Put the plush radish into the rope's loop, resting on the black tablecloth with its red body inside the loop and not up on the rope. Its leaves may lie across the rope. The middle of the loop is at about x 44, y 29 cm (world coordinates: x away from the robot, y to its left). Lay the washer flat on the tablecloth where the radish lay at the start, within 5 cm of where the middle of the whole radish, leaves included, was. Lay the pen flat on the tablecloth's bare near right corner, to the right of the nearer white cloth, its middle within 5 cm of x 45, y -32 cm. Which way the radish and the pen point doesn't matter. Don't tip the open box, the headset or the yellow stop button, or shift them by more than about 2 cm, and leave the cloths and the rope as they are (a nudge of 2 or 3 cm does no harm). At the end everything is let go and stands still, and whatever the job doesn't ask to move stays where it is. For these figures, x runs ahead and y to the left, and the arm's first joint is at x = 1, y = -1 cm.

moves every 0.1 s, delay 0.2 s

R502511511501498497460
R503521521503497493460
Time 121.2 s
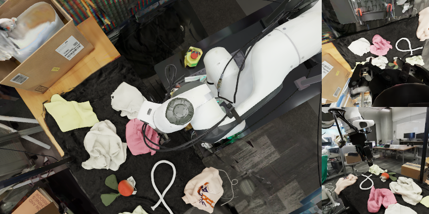C585 R498713245478597487541497409084e614639317

R504530531504495490460
R504534538505494489460
R504535540506494488460
R504534541506494488469
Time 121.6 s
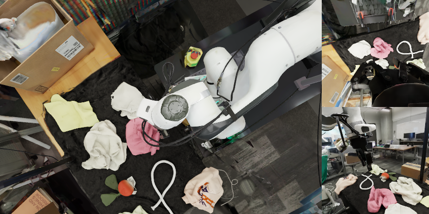C585 R499718250484598488544496410059e613638317

R505534541506494488478
R505533541506493488487
R505534541506493488500
R505534541506493488500
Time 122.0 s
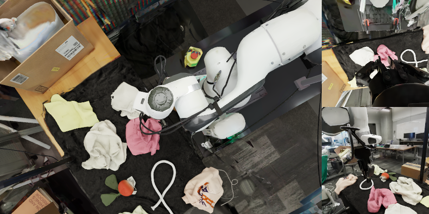C585 R500728259494599492547496412028e609636316

R505534541506494488500
R505534541506494488500
R504534541506494488500
R503534541506493488500
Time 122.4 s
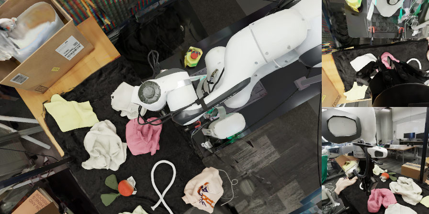C585 R502740271506600498553495415023e602631312

R503535540506493488500
R502536539505494489500
R500537538505494490500
R500539535504495491500
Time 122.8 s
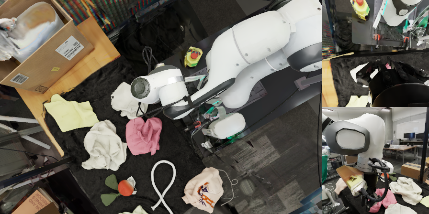C585 R505748280517598503556493418023e594627309

R501541533504495492500
R502542531504495492500
R505544528503496494500
R506543524503497495500
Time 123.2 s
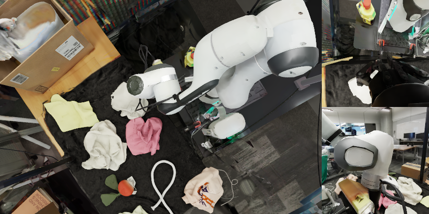C585 R507759289526596509560491420023e582624304

R507539521502497496500
R506533518501498497500
R503522513
R502518511
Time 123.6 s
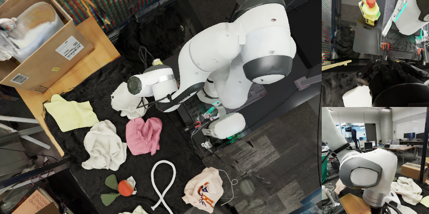C585 R510773296532594513561489422023e567622300

R501515509
R501514508
R502513508
R502512508
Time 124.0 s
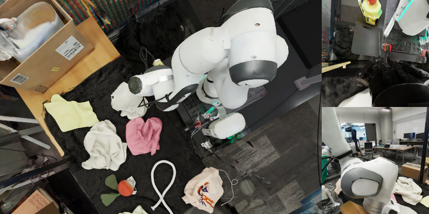C585 R511778298534593513561489422023e560623298

R502511508
R501510508
R501510507
R500507507
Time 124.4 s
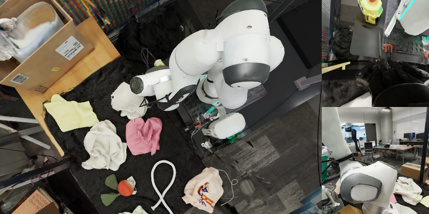C585 R512782298534593513561489422023e556623297

R500505506
R499502506
R498501505
R498500505
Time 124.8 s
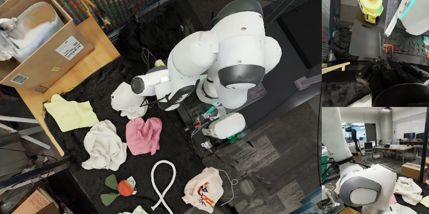C585 R513784299534593513561488422023e554624296

R498500505
R499500505
R500500503
hold
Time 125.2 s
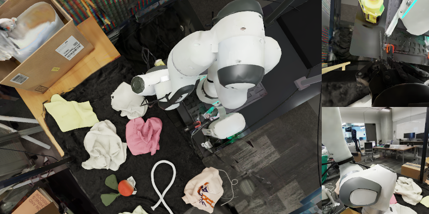C585 R512784300534593513562489422023e554624296

hold
hold
hold
R503509502501499500500
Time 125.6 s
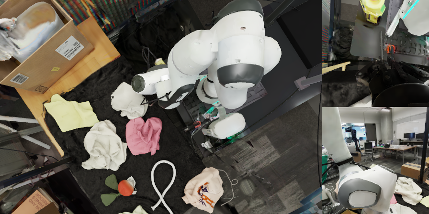C585 R512784300533593513562489422023e553624296

R506516504
R507519505501498500500
R508521506
R506521505
R505519505
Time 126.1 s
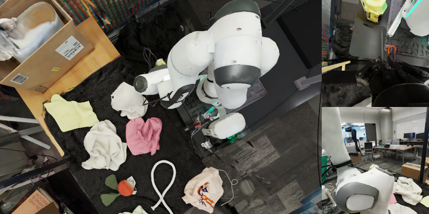C585 R514787301532594514564489424023e551624296

R504517504
R503512504
R502511503
R502511503
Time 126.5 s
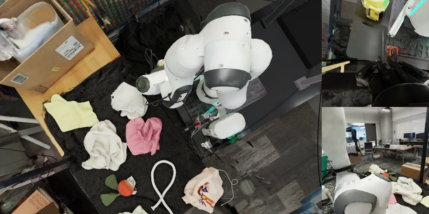C585 R515791302532594514565489424023e546626295

R502512503
R503511504
R503510504
R502508503
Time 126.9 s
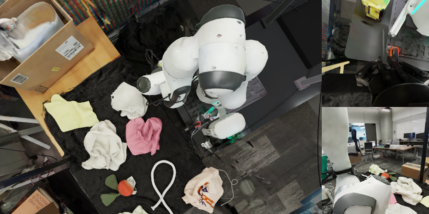C585 R516794302532594514565489425023e543627294

R501506502
R500504502
R500503502
R499503502
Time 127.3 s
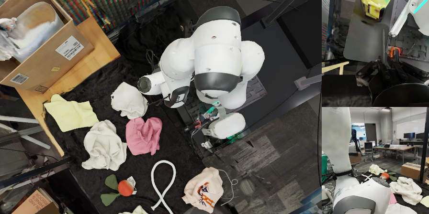C585 R517795302532594514565489425023e541628293

R499502502
R499502502
R498501501
R497501501
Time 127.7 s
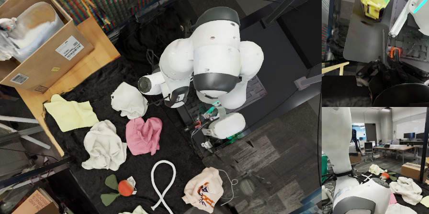C585 R517796302533594514564489424023e540628293

R498500501
R498500500
hold
hold
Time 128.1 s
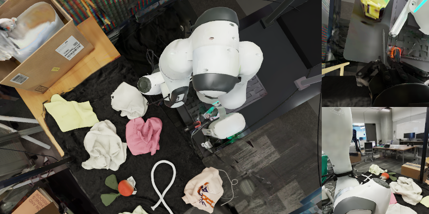C585 R517796303533593514564490424024e539628293

R499500500500500500477
R499500500500500500477
R499501500500501500479
R499500500500501500488
R499500500500500500492
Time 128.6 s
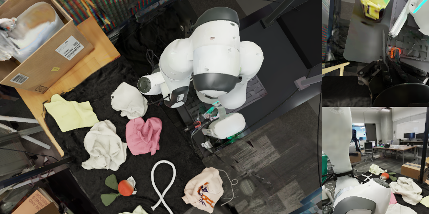C585 R517796303533593514564489424012e540628293

R499500500500500500492
R499500500500500500492
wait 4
R493484497
R488469495
R474450495
R464435494
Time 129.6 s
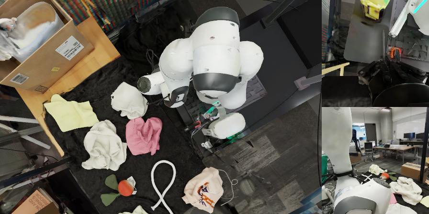C585 R517796303533593515563489423009e540628293

R455431495
R450433496497499500492
R453447496496499499492
R457461495497499498492
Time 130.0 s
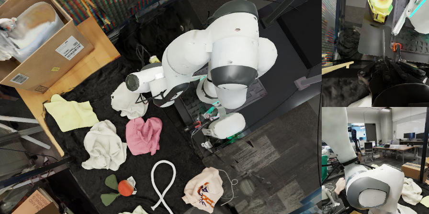C585 R503781305532593517563493422009e551625296

R461472495497499497492
R474482493497499497492
R472489492498499496492
R469493492498499496492
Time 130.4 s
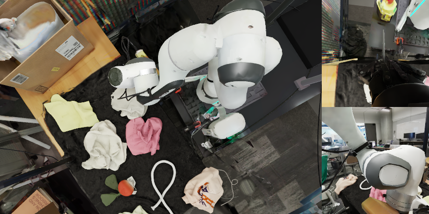C585 R488769307529594517562494422008e554624297

R462494492498499496492
R469496491498498496492
R467499491498498496492
R465500490499499497492
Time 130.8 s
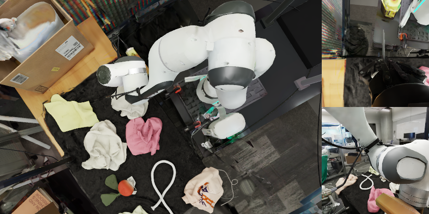C585 R477767308528594517562496421008e548625295

R460501489499499497492
R468500488498499497492
R466501488498499497492
R464502489498499497492
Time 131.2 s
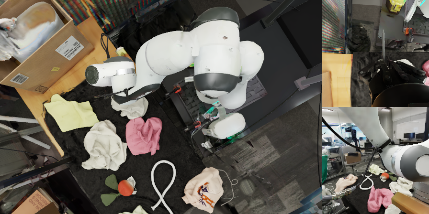C585 R466767309527594519561498421008e539628293

R458501489498499497492
R467501488498499497492
R465503488498499497492
R464506489498499497492
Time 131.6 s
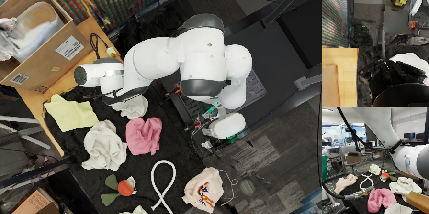C585 R454768310526594521561500421008e531632290

R459507489498499497492
R467506489497499497492
R468513489497499497492
R470518489496499497492
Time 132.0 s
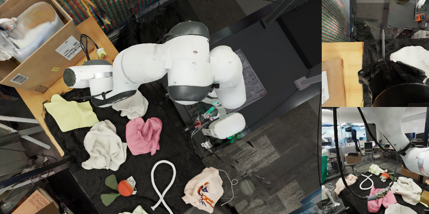C585 R443769311525594523561503420008e523638288

R471521489496500497492
R473520488496500496492
R482514488496499496492
R487512486496499496492
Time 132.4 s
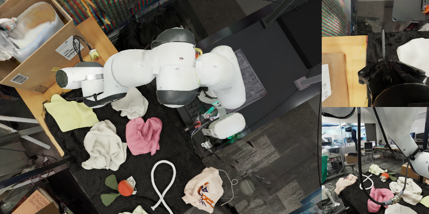C585 R434774311525594524560504420008e515644287

R491511485495499497492
R494510485495499497492
R495509485495499497492
R496507485495499497492
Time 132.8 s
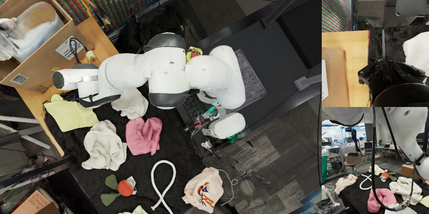C585 R428780312526593524560505420008e509650286

R496506485495499498492
R496506485495499498492
R496506485494499498492
R497505485494499498492
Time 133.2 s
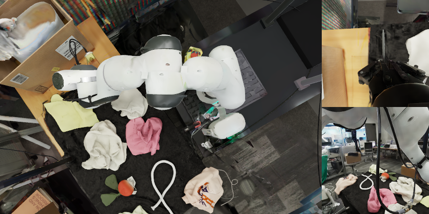C585 R427783312526593525560504420008e507653286

R498503485494499498492
R499500485495499498492
R500498484495499498492
R500497484495499498492
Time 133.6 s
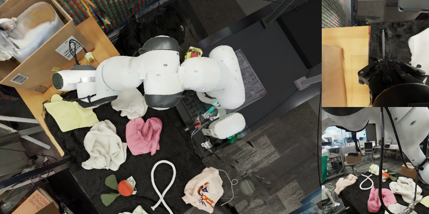C585 R426785312527593525560504420008e505655286

R501497484495499498492
R502497486495499498492
R503497491497499499492
R502498496
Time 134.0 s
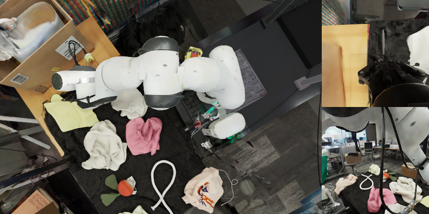C585 R425785310527594522560502420009e505655286

R502498500
R502498500
R502498500
R502498500
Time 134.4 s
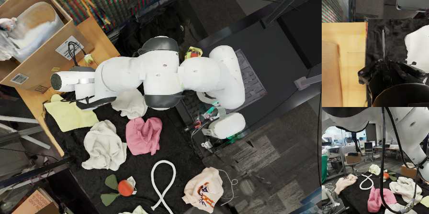C585 R426785308528594521561500421009e505655286

R502498499
R502498499
R502498500
R502499500
R503499500
R503500500
R502500500
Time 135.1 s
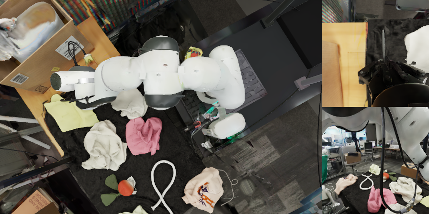C585 R426785308527594521561500421009e505655286

hold
hold
hold
hold
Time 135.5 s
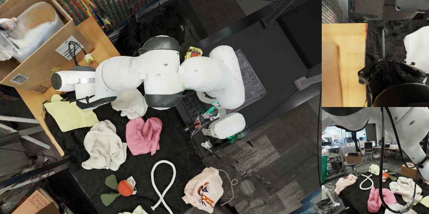C585 R426784308528594520561499420009e506654286

R499500500500500500540
R499499500500500500540
R500483499500499500540
R500467497500497501540
R503447488498491502540
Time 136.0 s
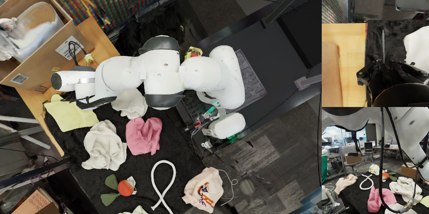C585 R426784308528594520561499420023e506653286

R506432479497484503540
R512434467497478503540
R516442458497475503532
R520461454497474502523
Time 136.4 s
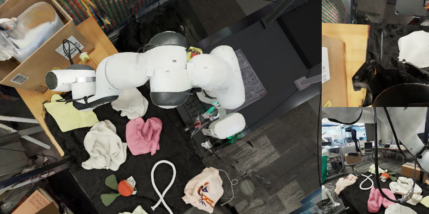C585 R425771304523595519567499426057e512647286

R520477454498475501515
R516489464499479501506
R512497465499480502500
R508500464498479503500
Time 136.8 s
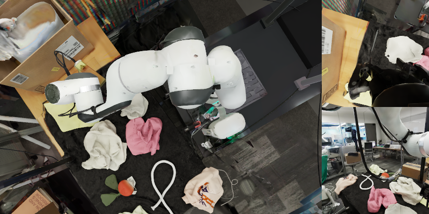C585 R430757289517597520583497444084e523637285

R506501467498481503500
R506501464498480503500
R506501461498479503500
R505501464498480503500
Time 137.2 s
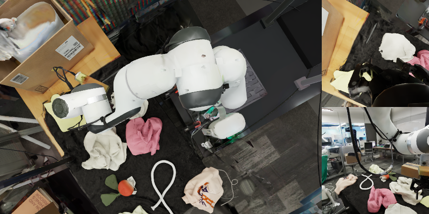C585 R434757278513597520592496460084e528635284

R505501462498480503500
R505501461498480503500
R504501464498481503500
R504501461498480503500
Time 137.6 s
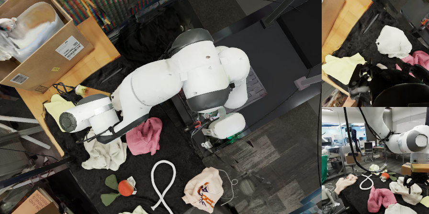C585 R437757265508598518597496478084e531633282

R504501460498479504500
R503501463498481503500
R504501461497480503500
R504500459497479503500
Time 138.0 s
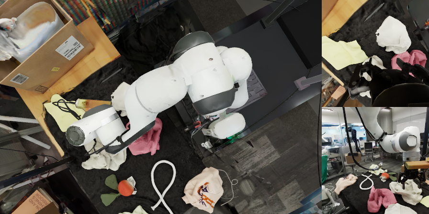C585 R440757253504599517600496497084e533632280

R503501462497481502500
R504501460497481502500
R504501458497480501500
R503501460497481501500
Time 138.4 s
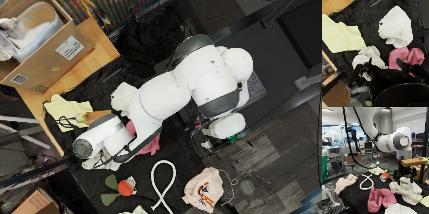C585 R443756241501599514599497516084e535632279

R503502457497480501500
R502502454497480500500
R500503457497482500500
R499503454496481500500
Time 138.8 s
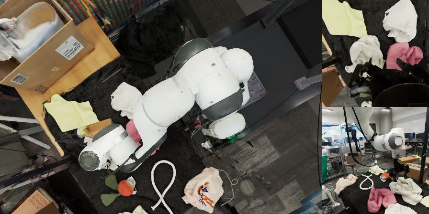C585 R447756229499599512594497534084e536632277

R498505451496480499500
R497507453496482499500
R497508449496482498500
R498508447496481498500
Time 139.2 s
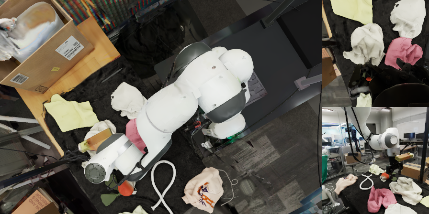C585 R451755218497600509586498552084e536632275

R497508449496482498500
R498508448496482497500
R499508447496481497500
R499509450496482497500
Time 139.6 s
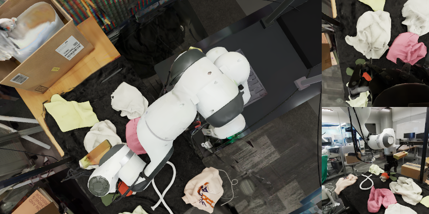C585 R453755205497600506574498567084e534634271

R500511449497482497500
R501513448497482497500
R501514449498482497500
R501518448498482497500
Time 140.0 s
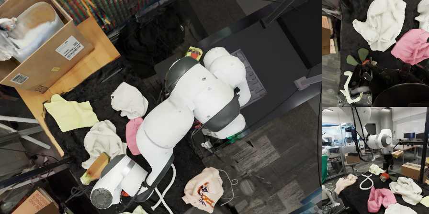C585 R456755192497600503561500579084e532637268

R500521450499483497500
R499522455500484498500
R497522461501486498500
R494518473501491499500
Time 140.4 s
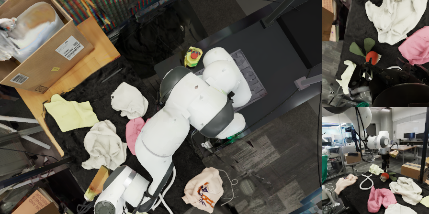C585 R459758179499600499546501589084e528641263

R493516477501493499500
R493515480501494500500
R493515481502494500500
R495515482502494500500
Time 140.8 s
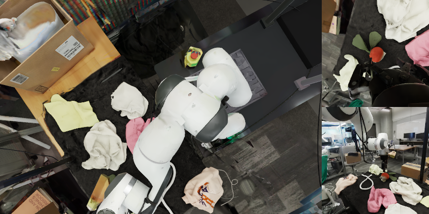C585 R461761172500600499538501593084e526645259

R495515483502494500500
R495514485501495500500
R494514486501495500500
R494513486502496500500
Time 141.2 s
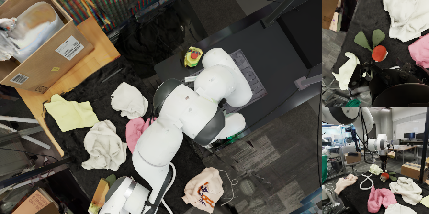C585 R461763168500600499533501594084e524648257

R494513487502496500500
R494511489502497500500
R494511492
R493509494
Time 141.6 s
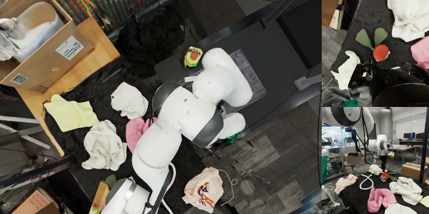C585 R461764166500600499530501595084e524649256

R493509495
R493509496
R494509496
R494509496
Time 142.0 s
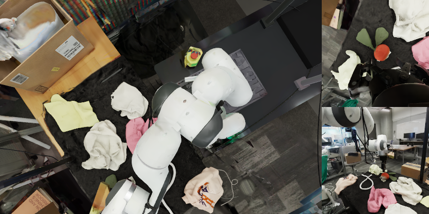C585 R461764165500600499530501596084e523650255

R495506496
R496503498
R497500500
R499498501
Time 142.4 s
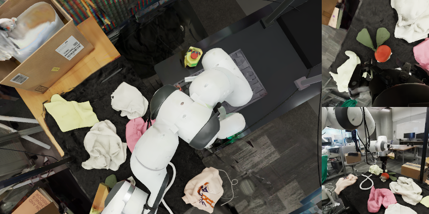C585 R460767164500600500529500596084e522652254

R500498502
R501498502
R502499502
R502499502
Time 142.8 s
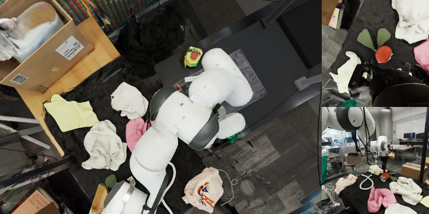C585 R460767163500600501528499596084e522653253

R502499502
R502499502
R501499502
R501499502
R501499502
R502499502
R502499502
R502499502
R501499501
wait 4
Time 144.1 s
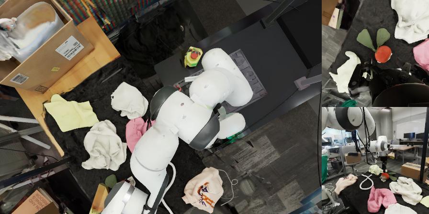C585 R460767164500600501528499596084e522652253

R502511501
R503522502499499500500
R503530502
R501534499
R498533496
R496528493
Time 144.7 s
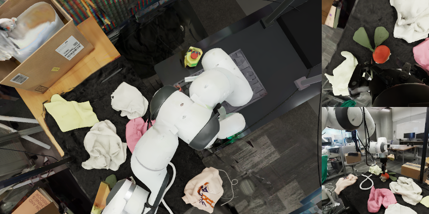C585 R462771166501600502528498596084e522653253

R495524492
R495520491
R495518491
R495517491
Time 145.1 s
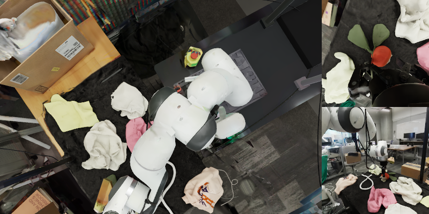C585 R462777167501600502527498596084e520655253

R495517491
R495518491
R495517491
R495514491
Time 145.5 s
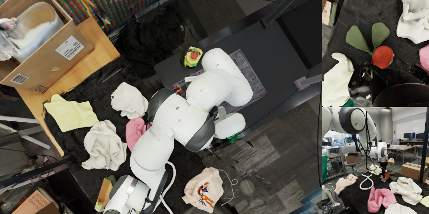C585 R462780167501600502527498596084e520656252

R495511491
R494509491
R494508490
R495507492
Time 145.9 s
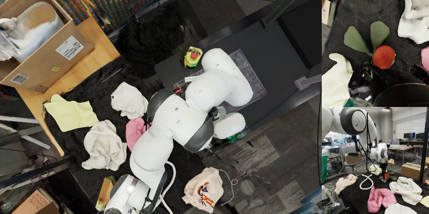C585 R462782167501600502527498596084e519657251

R496505493
R497503495
R497500496
R498499498
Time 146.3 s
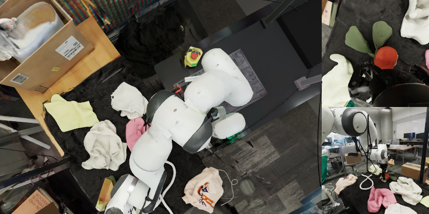C585 R462784166500600500527500596084e518658251

hold
hold
R502499501
R502500502
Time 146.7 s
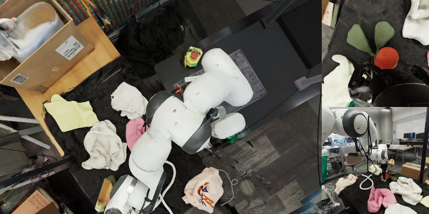C585 R461784164500600500528500596084e518659250

R502500502
R502500502
R502500502
R502500502
R502500502
R502500502
R502500502
R502500502
R501499502
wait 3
R501499501501500500460
R501499501501500500460
R500499500500500500460
R500498500500500500460
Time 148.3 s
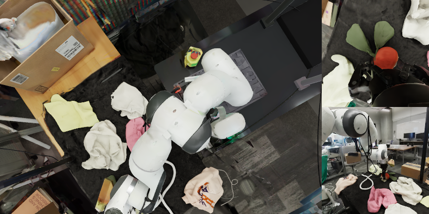C585 R461785165500600500527500596077e518659250

R500498500500500500460
R500498500500500500460
R500499500500500500460
hold
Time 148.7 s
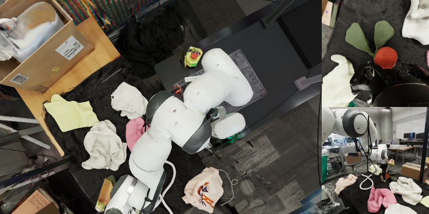C585 R461785165500600500527500596069e518659250

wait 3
R501484500
R501469500
R514453504500496500490
R527442509499494499490
R541454515499491499490
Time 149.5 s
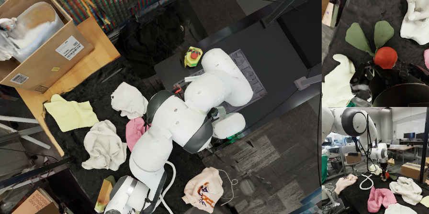C585 R461781165499600501527499596069e519657251

R549470521499489498490
R553486525499488498490
R539496520499491498490
R537499518497491498490
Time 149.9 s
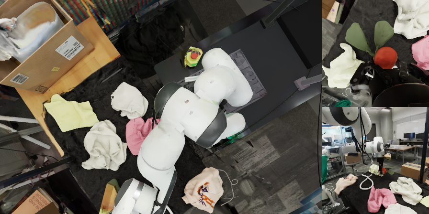C585 R470767167498600502520498598069e526647256

R537500515496490498490
R542499516496488498490
R533498512496491499490
R535498512496491499490
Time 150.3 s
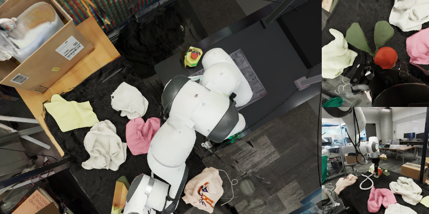C585 R482767172500600504511496599069e532641260

R537499512495490499490
R542501514495489499490
R531501511495491499490
R527510510495492500490
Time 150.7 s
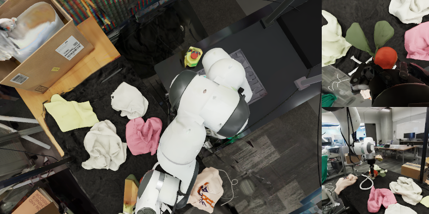C585 R491767176500600504504496600069e536637262

R521518507495493500490
R520524506495494500490
R517524504496494500490
R510522499496495500490
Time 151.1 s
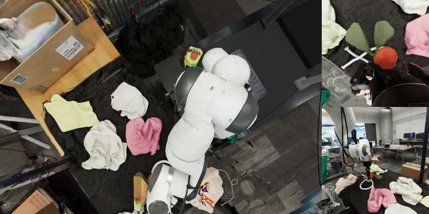C585 R501770180500600504496496600069e540634265

R505520494496496500490
R501519491496498500490
R499518490496499500490
R498517490496499500490
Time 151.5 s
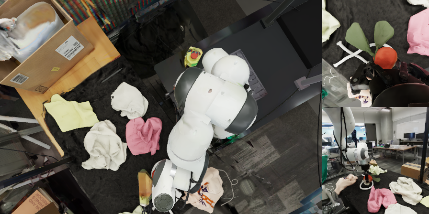C585 R506777183500600504492496600069e539635264

R498516490496500500490
R498515490496500501490
R497515490496500501490
R498512490496500501490
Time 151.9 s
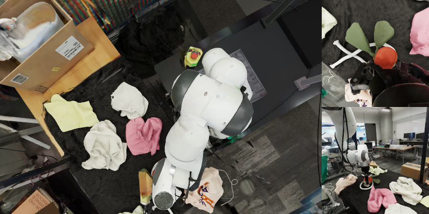C585 R506780183501600503491497600069e537636263

R498510490496500500490
R498507490497500500490
R497505490497500500490
R497504490496500500490
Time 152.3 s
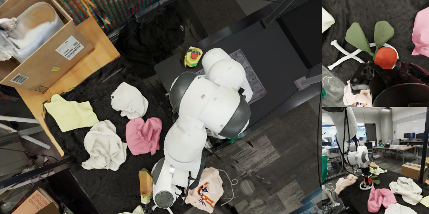C585 R507783183500600503491497600069e536637262

R497504490496500500490
R497504491
R498504494
R498502495
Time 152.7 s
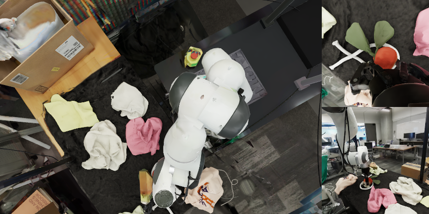C585 R506783182500600502491498600069e536638261

R499500497
R499499498
hold
hold
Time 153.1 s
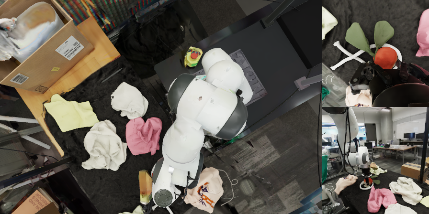C585 R506784181501600500491500600069e535638261

hold
hold
R500499501501499500515
R500499501501499500515
R500484501501499500515
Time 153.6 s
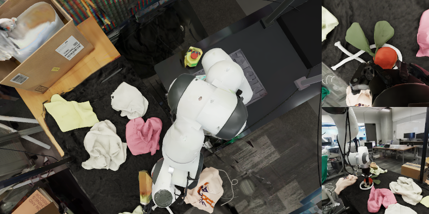C585 R506784181500600500491500600069e535639261

R500470501501500500510
R502450504
R506433508501500499500
R516437520501499496500
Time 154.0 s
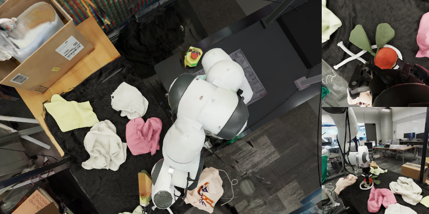C585 R505781179500600499490501600084e537637262

R526449532502497493500
R531466540502497492500
R536484546502496491500
R539495549502496490500
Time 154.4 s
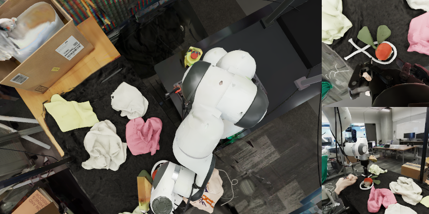C585 R508765180504600498488503599084e545631268

R540501550502496489500
R540503549502496489500
R539503549502496489500
R539502547501496490500
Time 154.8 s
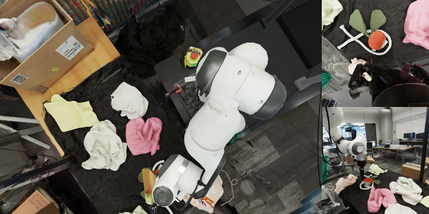C585 R518764190515599499484504599084e554627274

R539502546501496490500
R540503545501496490500
R540504544501496490500
R541508540501497492500
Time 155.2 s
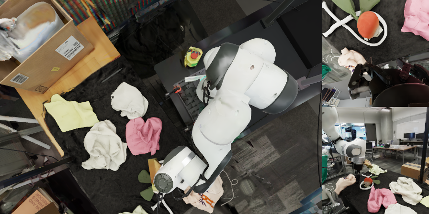C585 R529766201526597500480505598084e560625277

R540511535501498494500
R536512530501498495500
R531510525500499497500
R520506518
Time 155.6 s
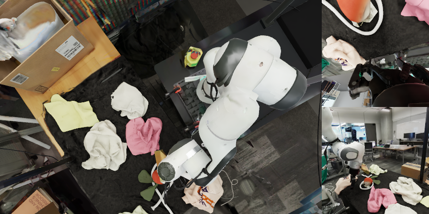C585 R539770210534594502477506597084e564624279

R515506514
R513506511
R513507510
R512507510
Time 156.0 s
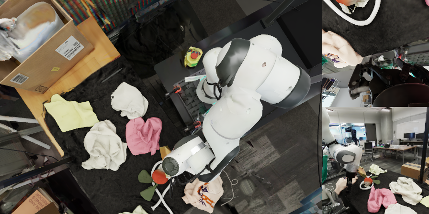C585 R545773214537593503475506597084e565624279

R511507509
R509506509
R509506508
R509506508
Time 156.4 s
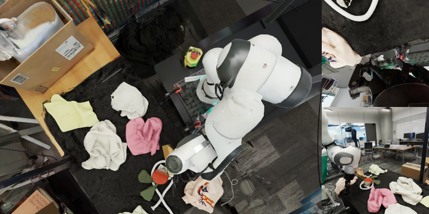C585 R548775216537593503475506597084e566624279

R508505507
R506504506e501499502
R504503505e501499503
R503502504
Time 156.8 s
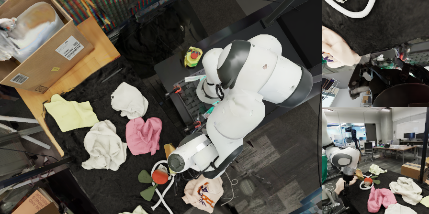C585 R550776216536593503475506597084e566624279

R502502505
R501502505
R501501504
R501500503
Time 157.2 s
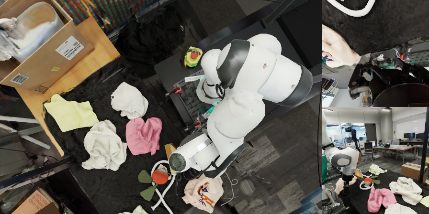C585 R550776217536593503475507597084e566624280

hold
hold
hold
hold
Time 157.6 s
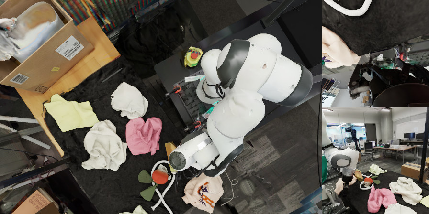C585 R550777218536593502476507597084e566624280

hold
hold
hold
hold
hold
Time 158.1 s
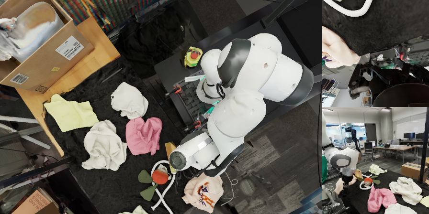C585 R550776218536593502476507597084e567624280

hold
hold
R510511501501498498460
R520522503501497497460
R528532504501496496460
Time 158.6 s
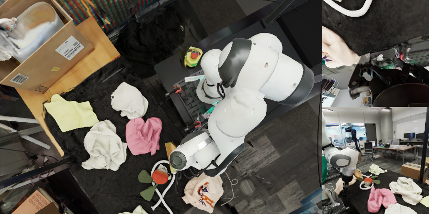C585 R550776218535593502476507597083e567624280

R530538503500495496460
R528537502500495496468
R524533500500496496477
R516524498500497497486
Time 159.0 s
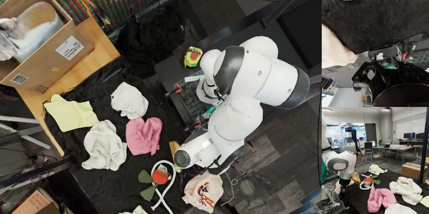C585 R557783220537593504474507596050e564625276

R513521497500498497495
R512518496499498498500
R512517494
R512515494
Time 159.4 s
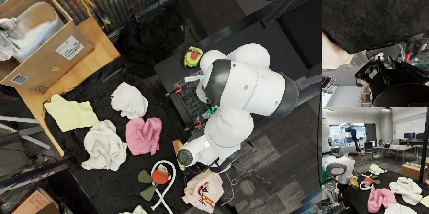C585 R561788222539592506472506596031e559627271

R511514495e475511486
R510514495e473511488
R509513496
R507513497
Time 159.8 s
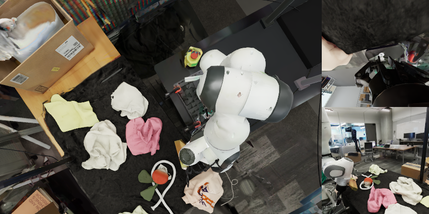C585 R564792222539592505471507595031e555628267

R506511497
R504508496e479509493
R503506495
R502504495
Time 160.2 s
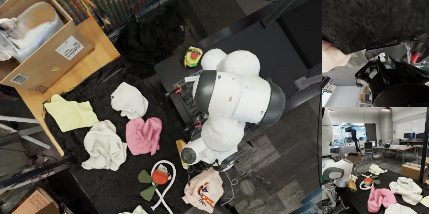C585 R566794222539592505471507595031e552630265

R502504495
R502503495
R502503496
R502502496
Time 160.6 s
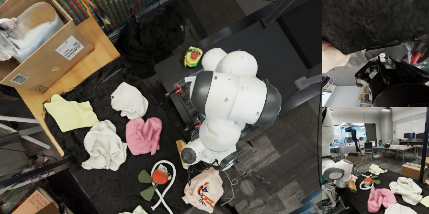C585 R566795222539592505470507595031e550631265

R501501496
R500500496
R500500497
hold
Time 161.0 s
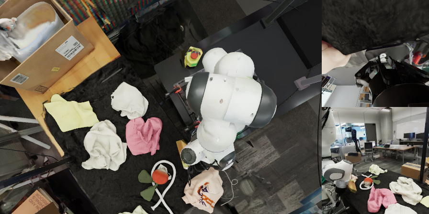C585 R567795221540591505471507595031e548631264

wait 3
R500500502
R500501502
R500502502
R500503502e486504501
R500504502e482506502
R500505502
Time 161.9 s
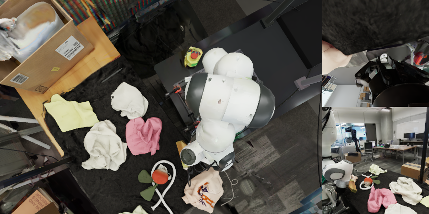C585 R567796220540591505471508595031e547632264

R500504503
R501503504
R502502503
R501501503
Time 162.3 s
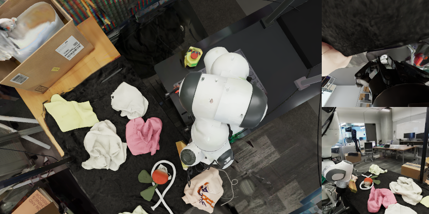C585 R566796220540591505470508595031e543633264

R501501503
R501501503
R501501503
R501501503
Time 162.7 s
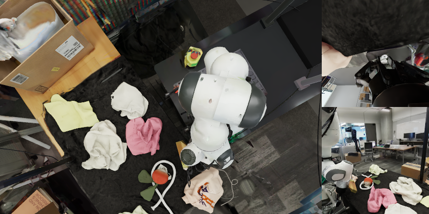C585 R566796220540591505471508595031e543633264

R501501503
R501501503
R501501503501499499469
R500501503501499499469
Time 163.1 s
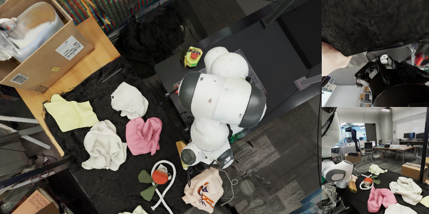C585 R566796220540591505471508595031e543633265

R501501502501499499471
R502502500500500499480
R502502500500500499480
R502502500500500499480
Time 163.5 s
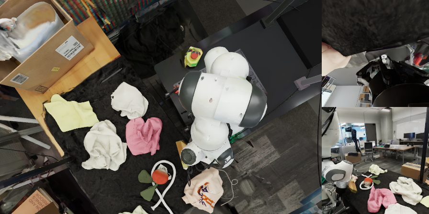C585 R566796221540592505470507595021e543633265

R502502500
R502502500
R502502500
R502502500
R502502500
R502502500
R502502500
R502502500
R502502500
R502502500
R502502500
R502502500
R494488499
R487475497
R474457493500501500490
R461442488500501502490
R451434482500503506490
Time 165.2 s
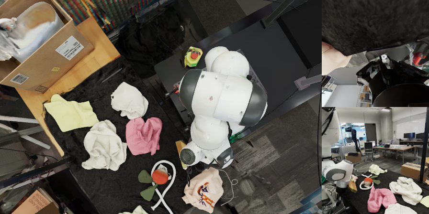C585 R565795221541591505471507595021e545632267

R448431478499504508490
R447434475499504509490
R447437472499505509490
R449449473499505507490
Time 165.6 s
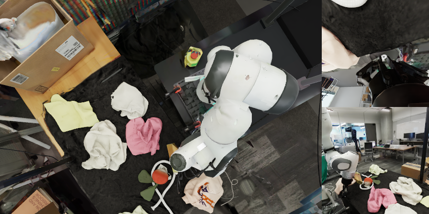C585 R552780216537593504475506597021e560625275

R452460475499504504490
R456469476500504502490
R470478482
R471483479
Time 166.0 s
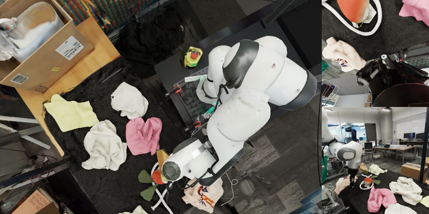C585 R536768209528596501479505598021e569624278

R470487476500501498490
R464488472499501498490
R473490476499501497490
R470493475499502497490
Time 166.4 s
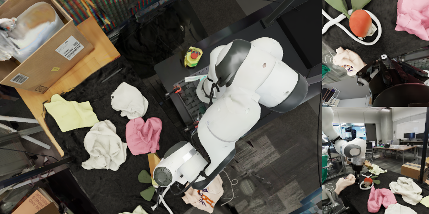C585 R526765205525597501481504598021e563624278

R467495475499501497490
R461495472
R470495476499501497490
R468496475500502497490
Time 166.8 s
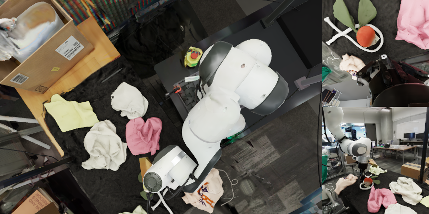C585 R518765200524597500482504598021e554626277

R466496475500502497490
R461495473
R471495478501501497490
R470496477
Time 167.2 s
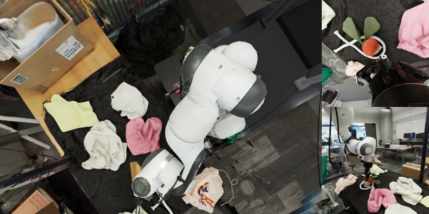C585 R506765194523597498483505598021e542630276

R468497475501500498490
R462496472
R471496477
R469497477502500498490
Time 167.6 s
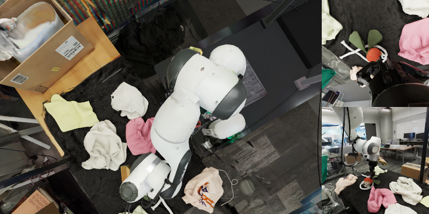C585 R495765189523597497484506599021e533634274

R467498476502501499490
R461497474
R471497478
R469498478
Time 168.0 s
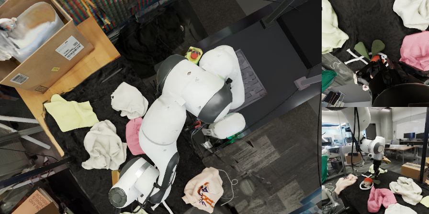C585 R487766184522597497485507599021e527638273

R466500477502500499490
R460500474
R469500478
R469504477502500499490
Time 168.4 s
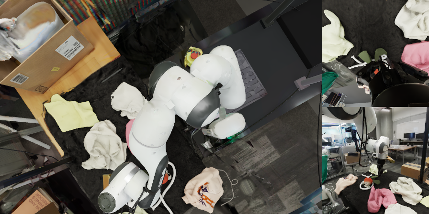C585 R476767179521598496486507599021e520645269

R467508477
R463511475
R472508479
R474515479
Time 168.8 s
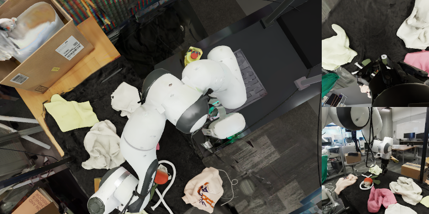C585 R467769174521598496487507599021e515651266

R477519481
R477521481502499499490
R479520483
R486512486502498499490
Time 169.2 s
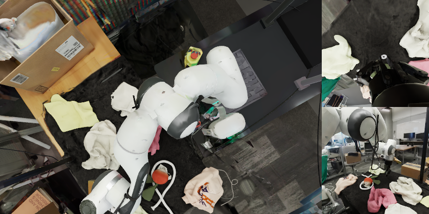C585 R458775170521598496489507599021e509661261

R490510488502498500490
R494507490502497500490
R496506491502497500490
R497505492502497500490
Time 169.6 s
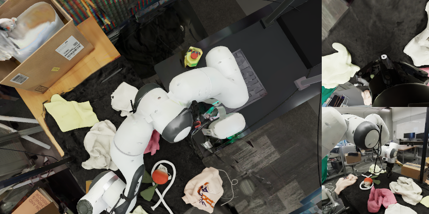C585 R453782167521598495490507599021e506669258

R497504493502497500490
R497503493502497500490
R496503493502497500490
R496503493502496500490
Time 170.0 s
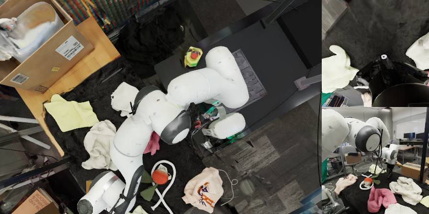C585 R452785166521598496490507599021e505672257

R497501493502496500490
R499501495502496500490
R500501496502496500490
R501501497502496500490
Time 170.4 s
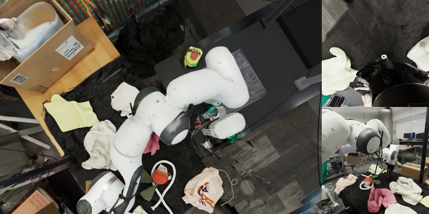C585 R451786166521598495491507599021e505673256

R501501497502496500490
R501501497502496500490
R501501497502497500490
R501501497
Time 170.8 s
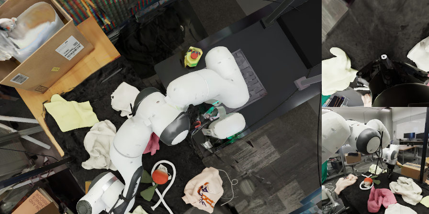C585 R451786165521598496490507599021e505674256

R502501497
R502501498
R502501499
R502501499
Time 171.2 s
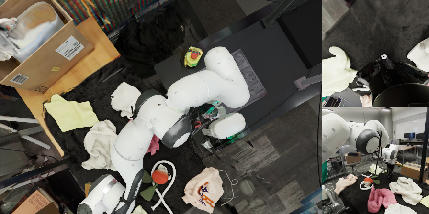C585 R451786165520598499487504599021e506675253

R502501499
R502500499499500498540
R502500499499500499540
R499486500499501499540
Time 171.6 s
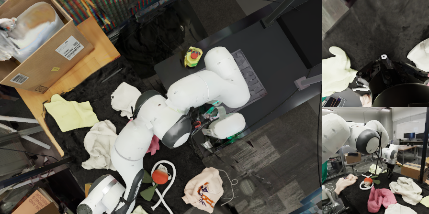C585 R451786165520598499487504599021e506675253

R495470500499501499531
R491449501499501499523
R489432502500500499514
R490426502500500499506
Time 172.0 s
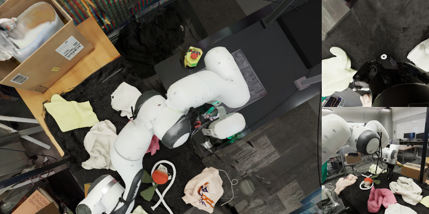C585 R450785165521598498487504599050e506675253

R493428502
R498449501
R502468501
R505483501
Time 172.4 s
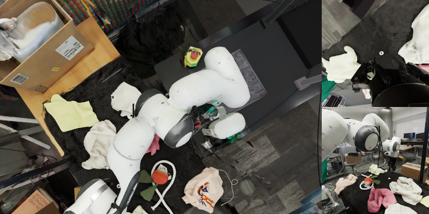C585 R445768165521598499487504599060e507671254

R506490501
R506490501
R505490501
R505490502
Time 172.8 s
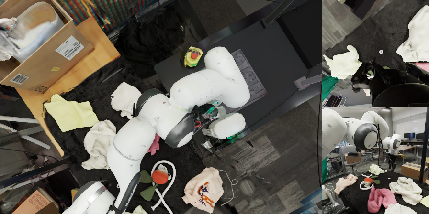C585 R445765165521598499487504599060e508670254

R504491502
R503493503
R502496504
R502500504
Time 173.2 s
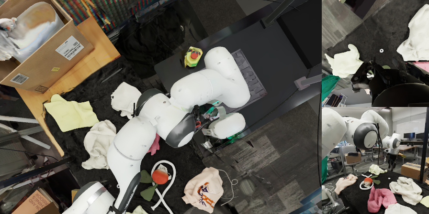C585 R446763164521598498487505599060e508669254

R501502504
R501502502
hold
hold
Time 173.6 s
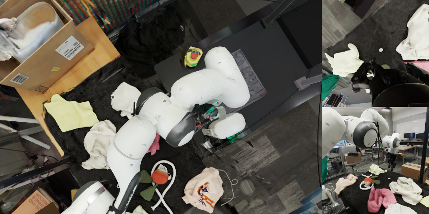C585 R446762165522598499487504599060e508668255

R499500498
R499500498
R498500498
R498501498
R498501498
R498501498
R498501498
R499501499
hold
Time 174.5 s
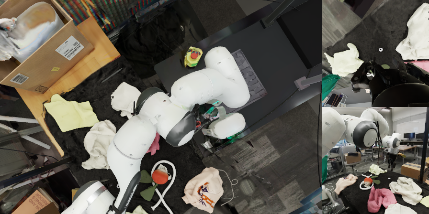C585 R446762166522598499487504599060e508668255

hold
hold
hold
hold
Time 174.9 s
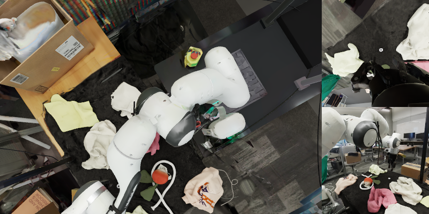C585 R446762165522598498487505599060e508668255

hold
hold
hold
hold
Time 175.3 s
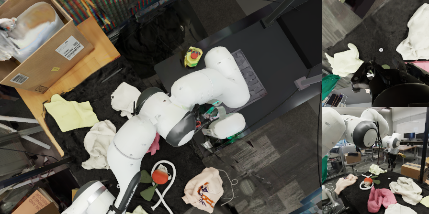C585 R446762165522598498487505599060e508668255

hold
hold
hold
hold
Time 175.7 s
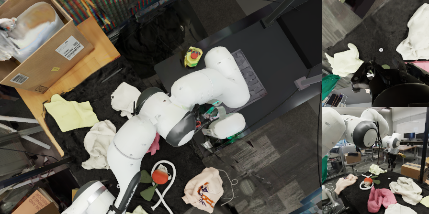C585 R446762165522598498487505599060e508668255

hold
hold
hold
hold
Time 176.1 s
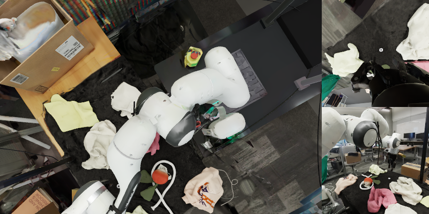C585 R446762165522598498487505599060e508668255

done
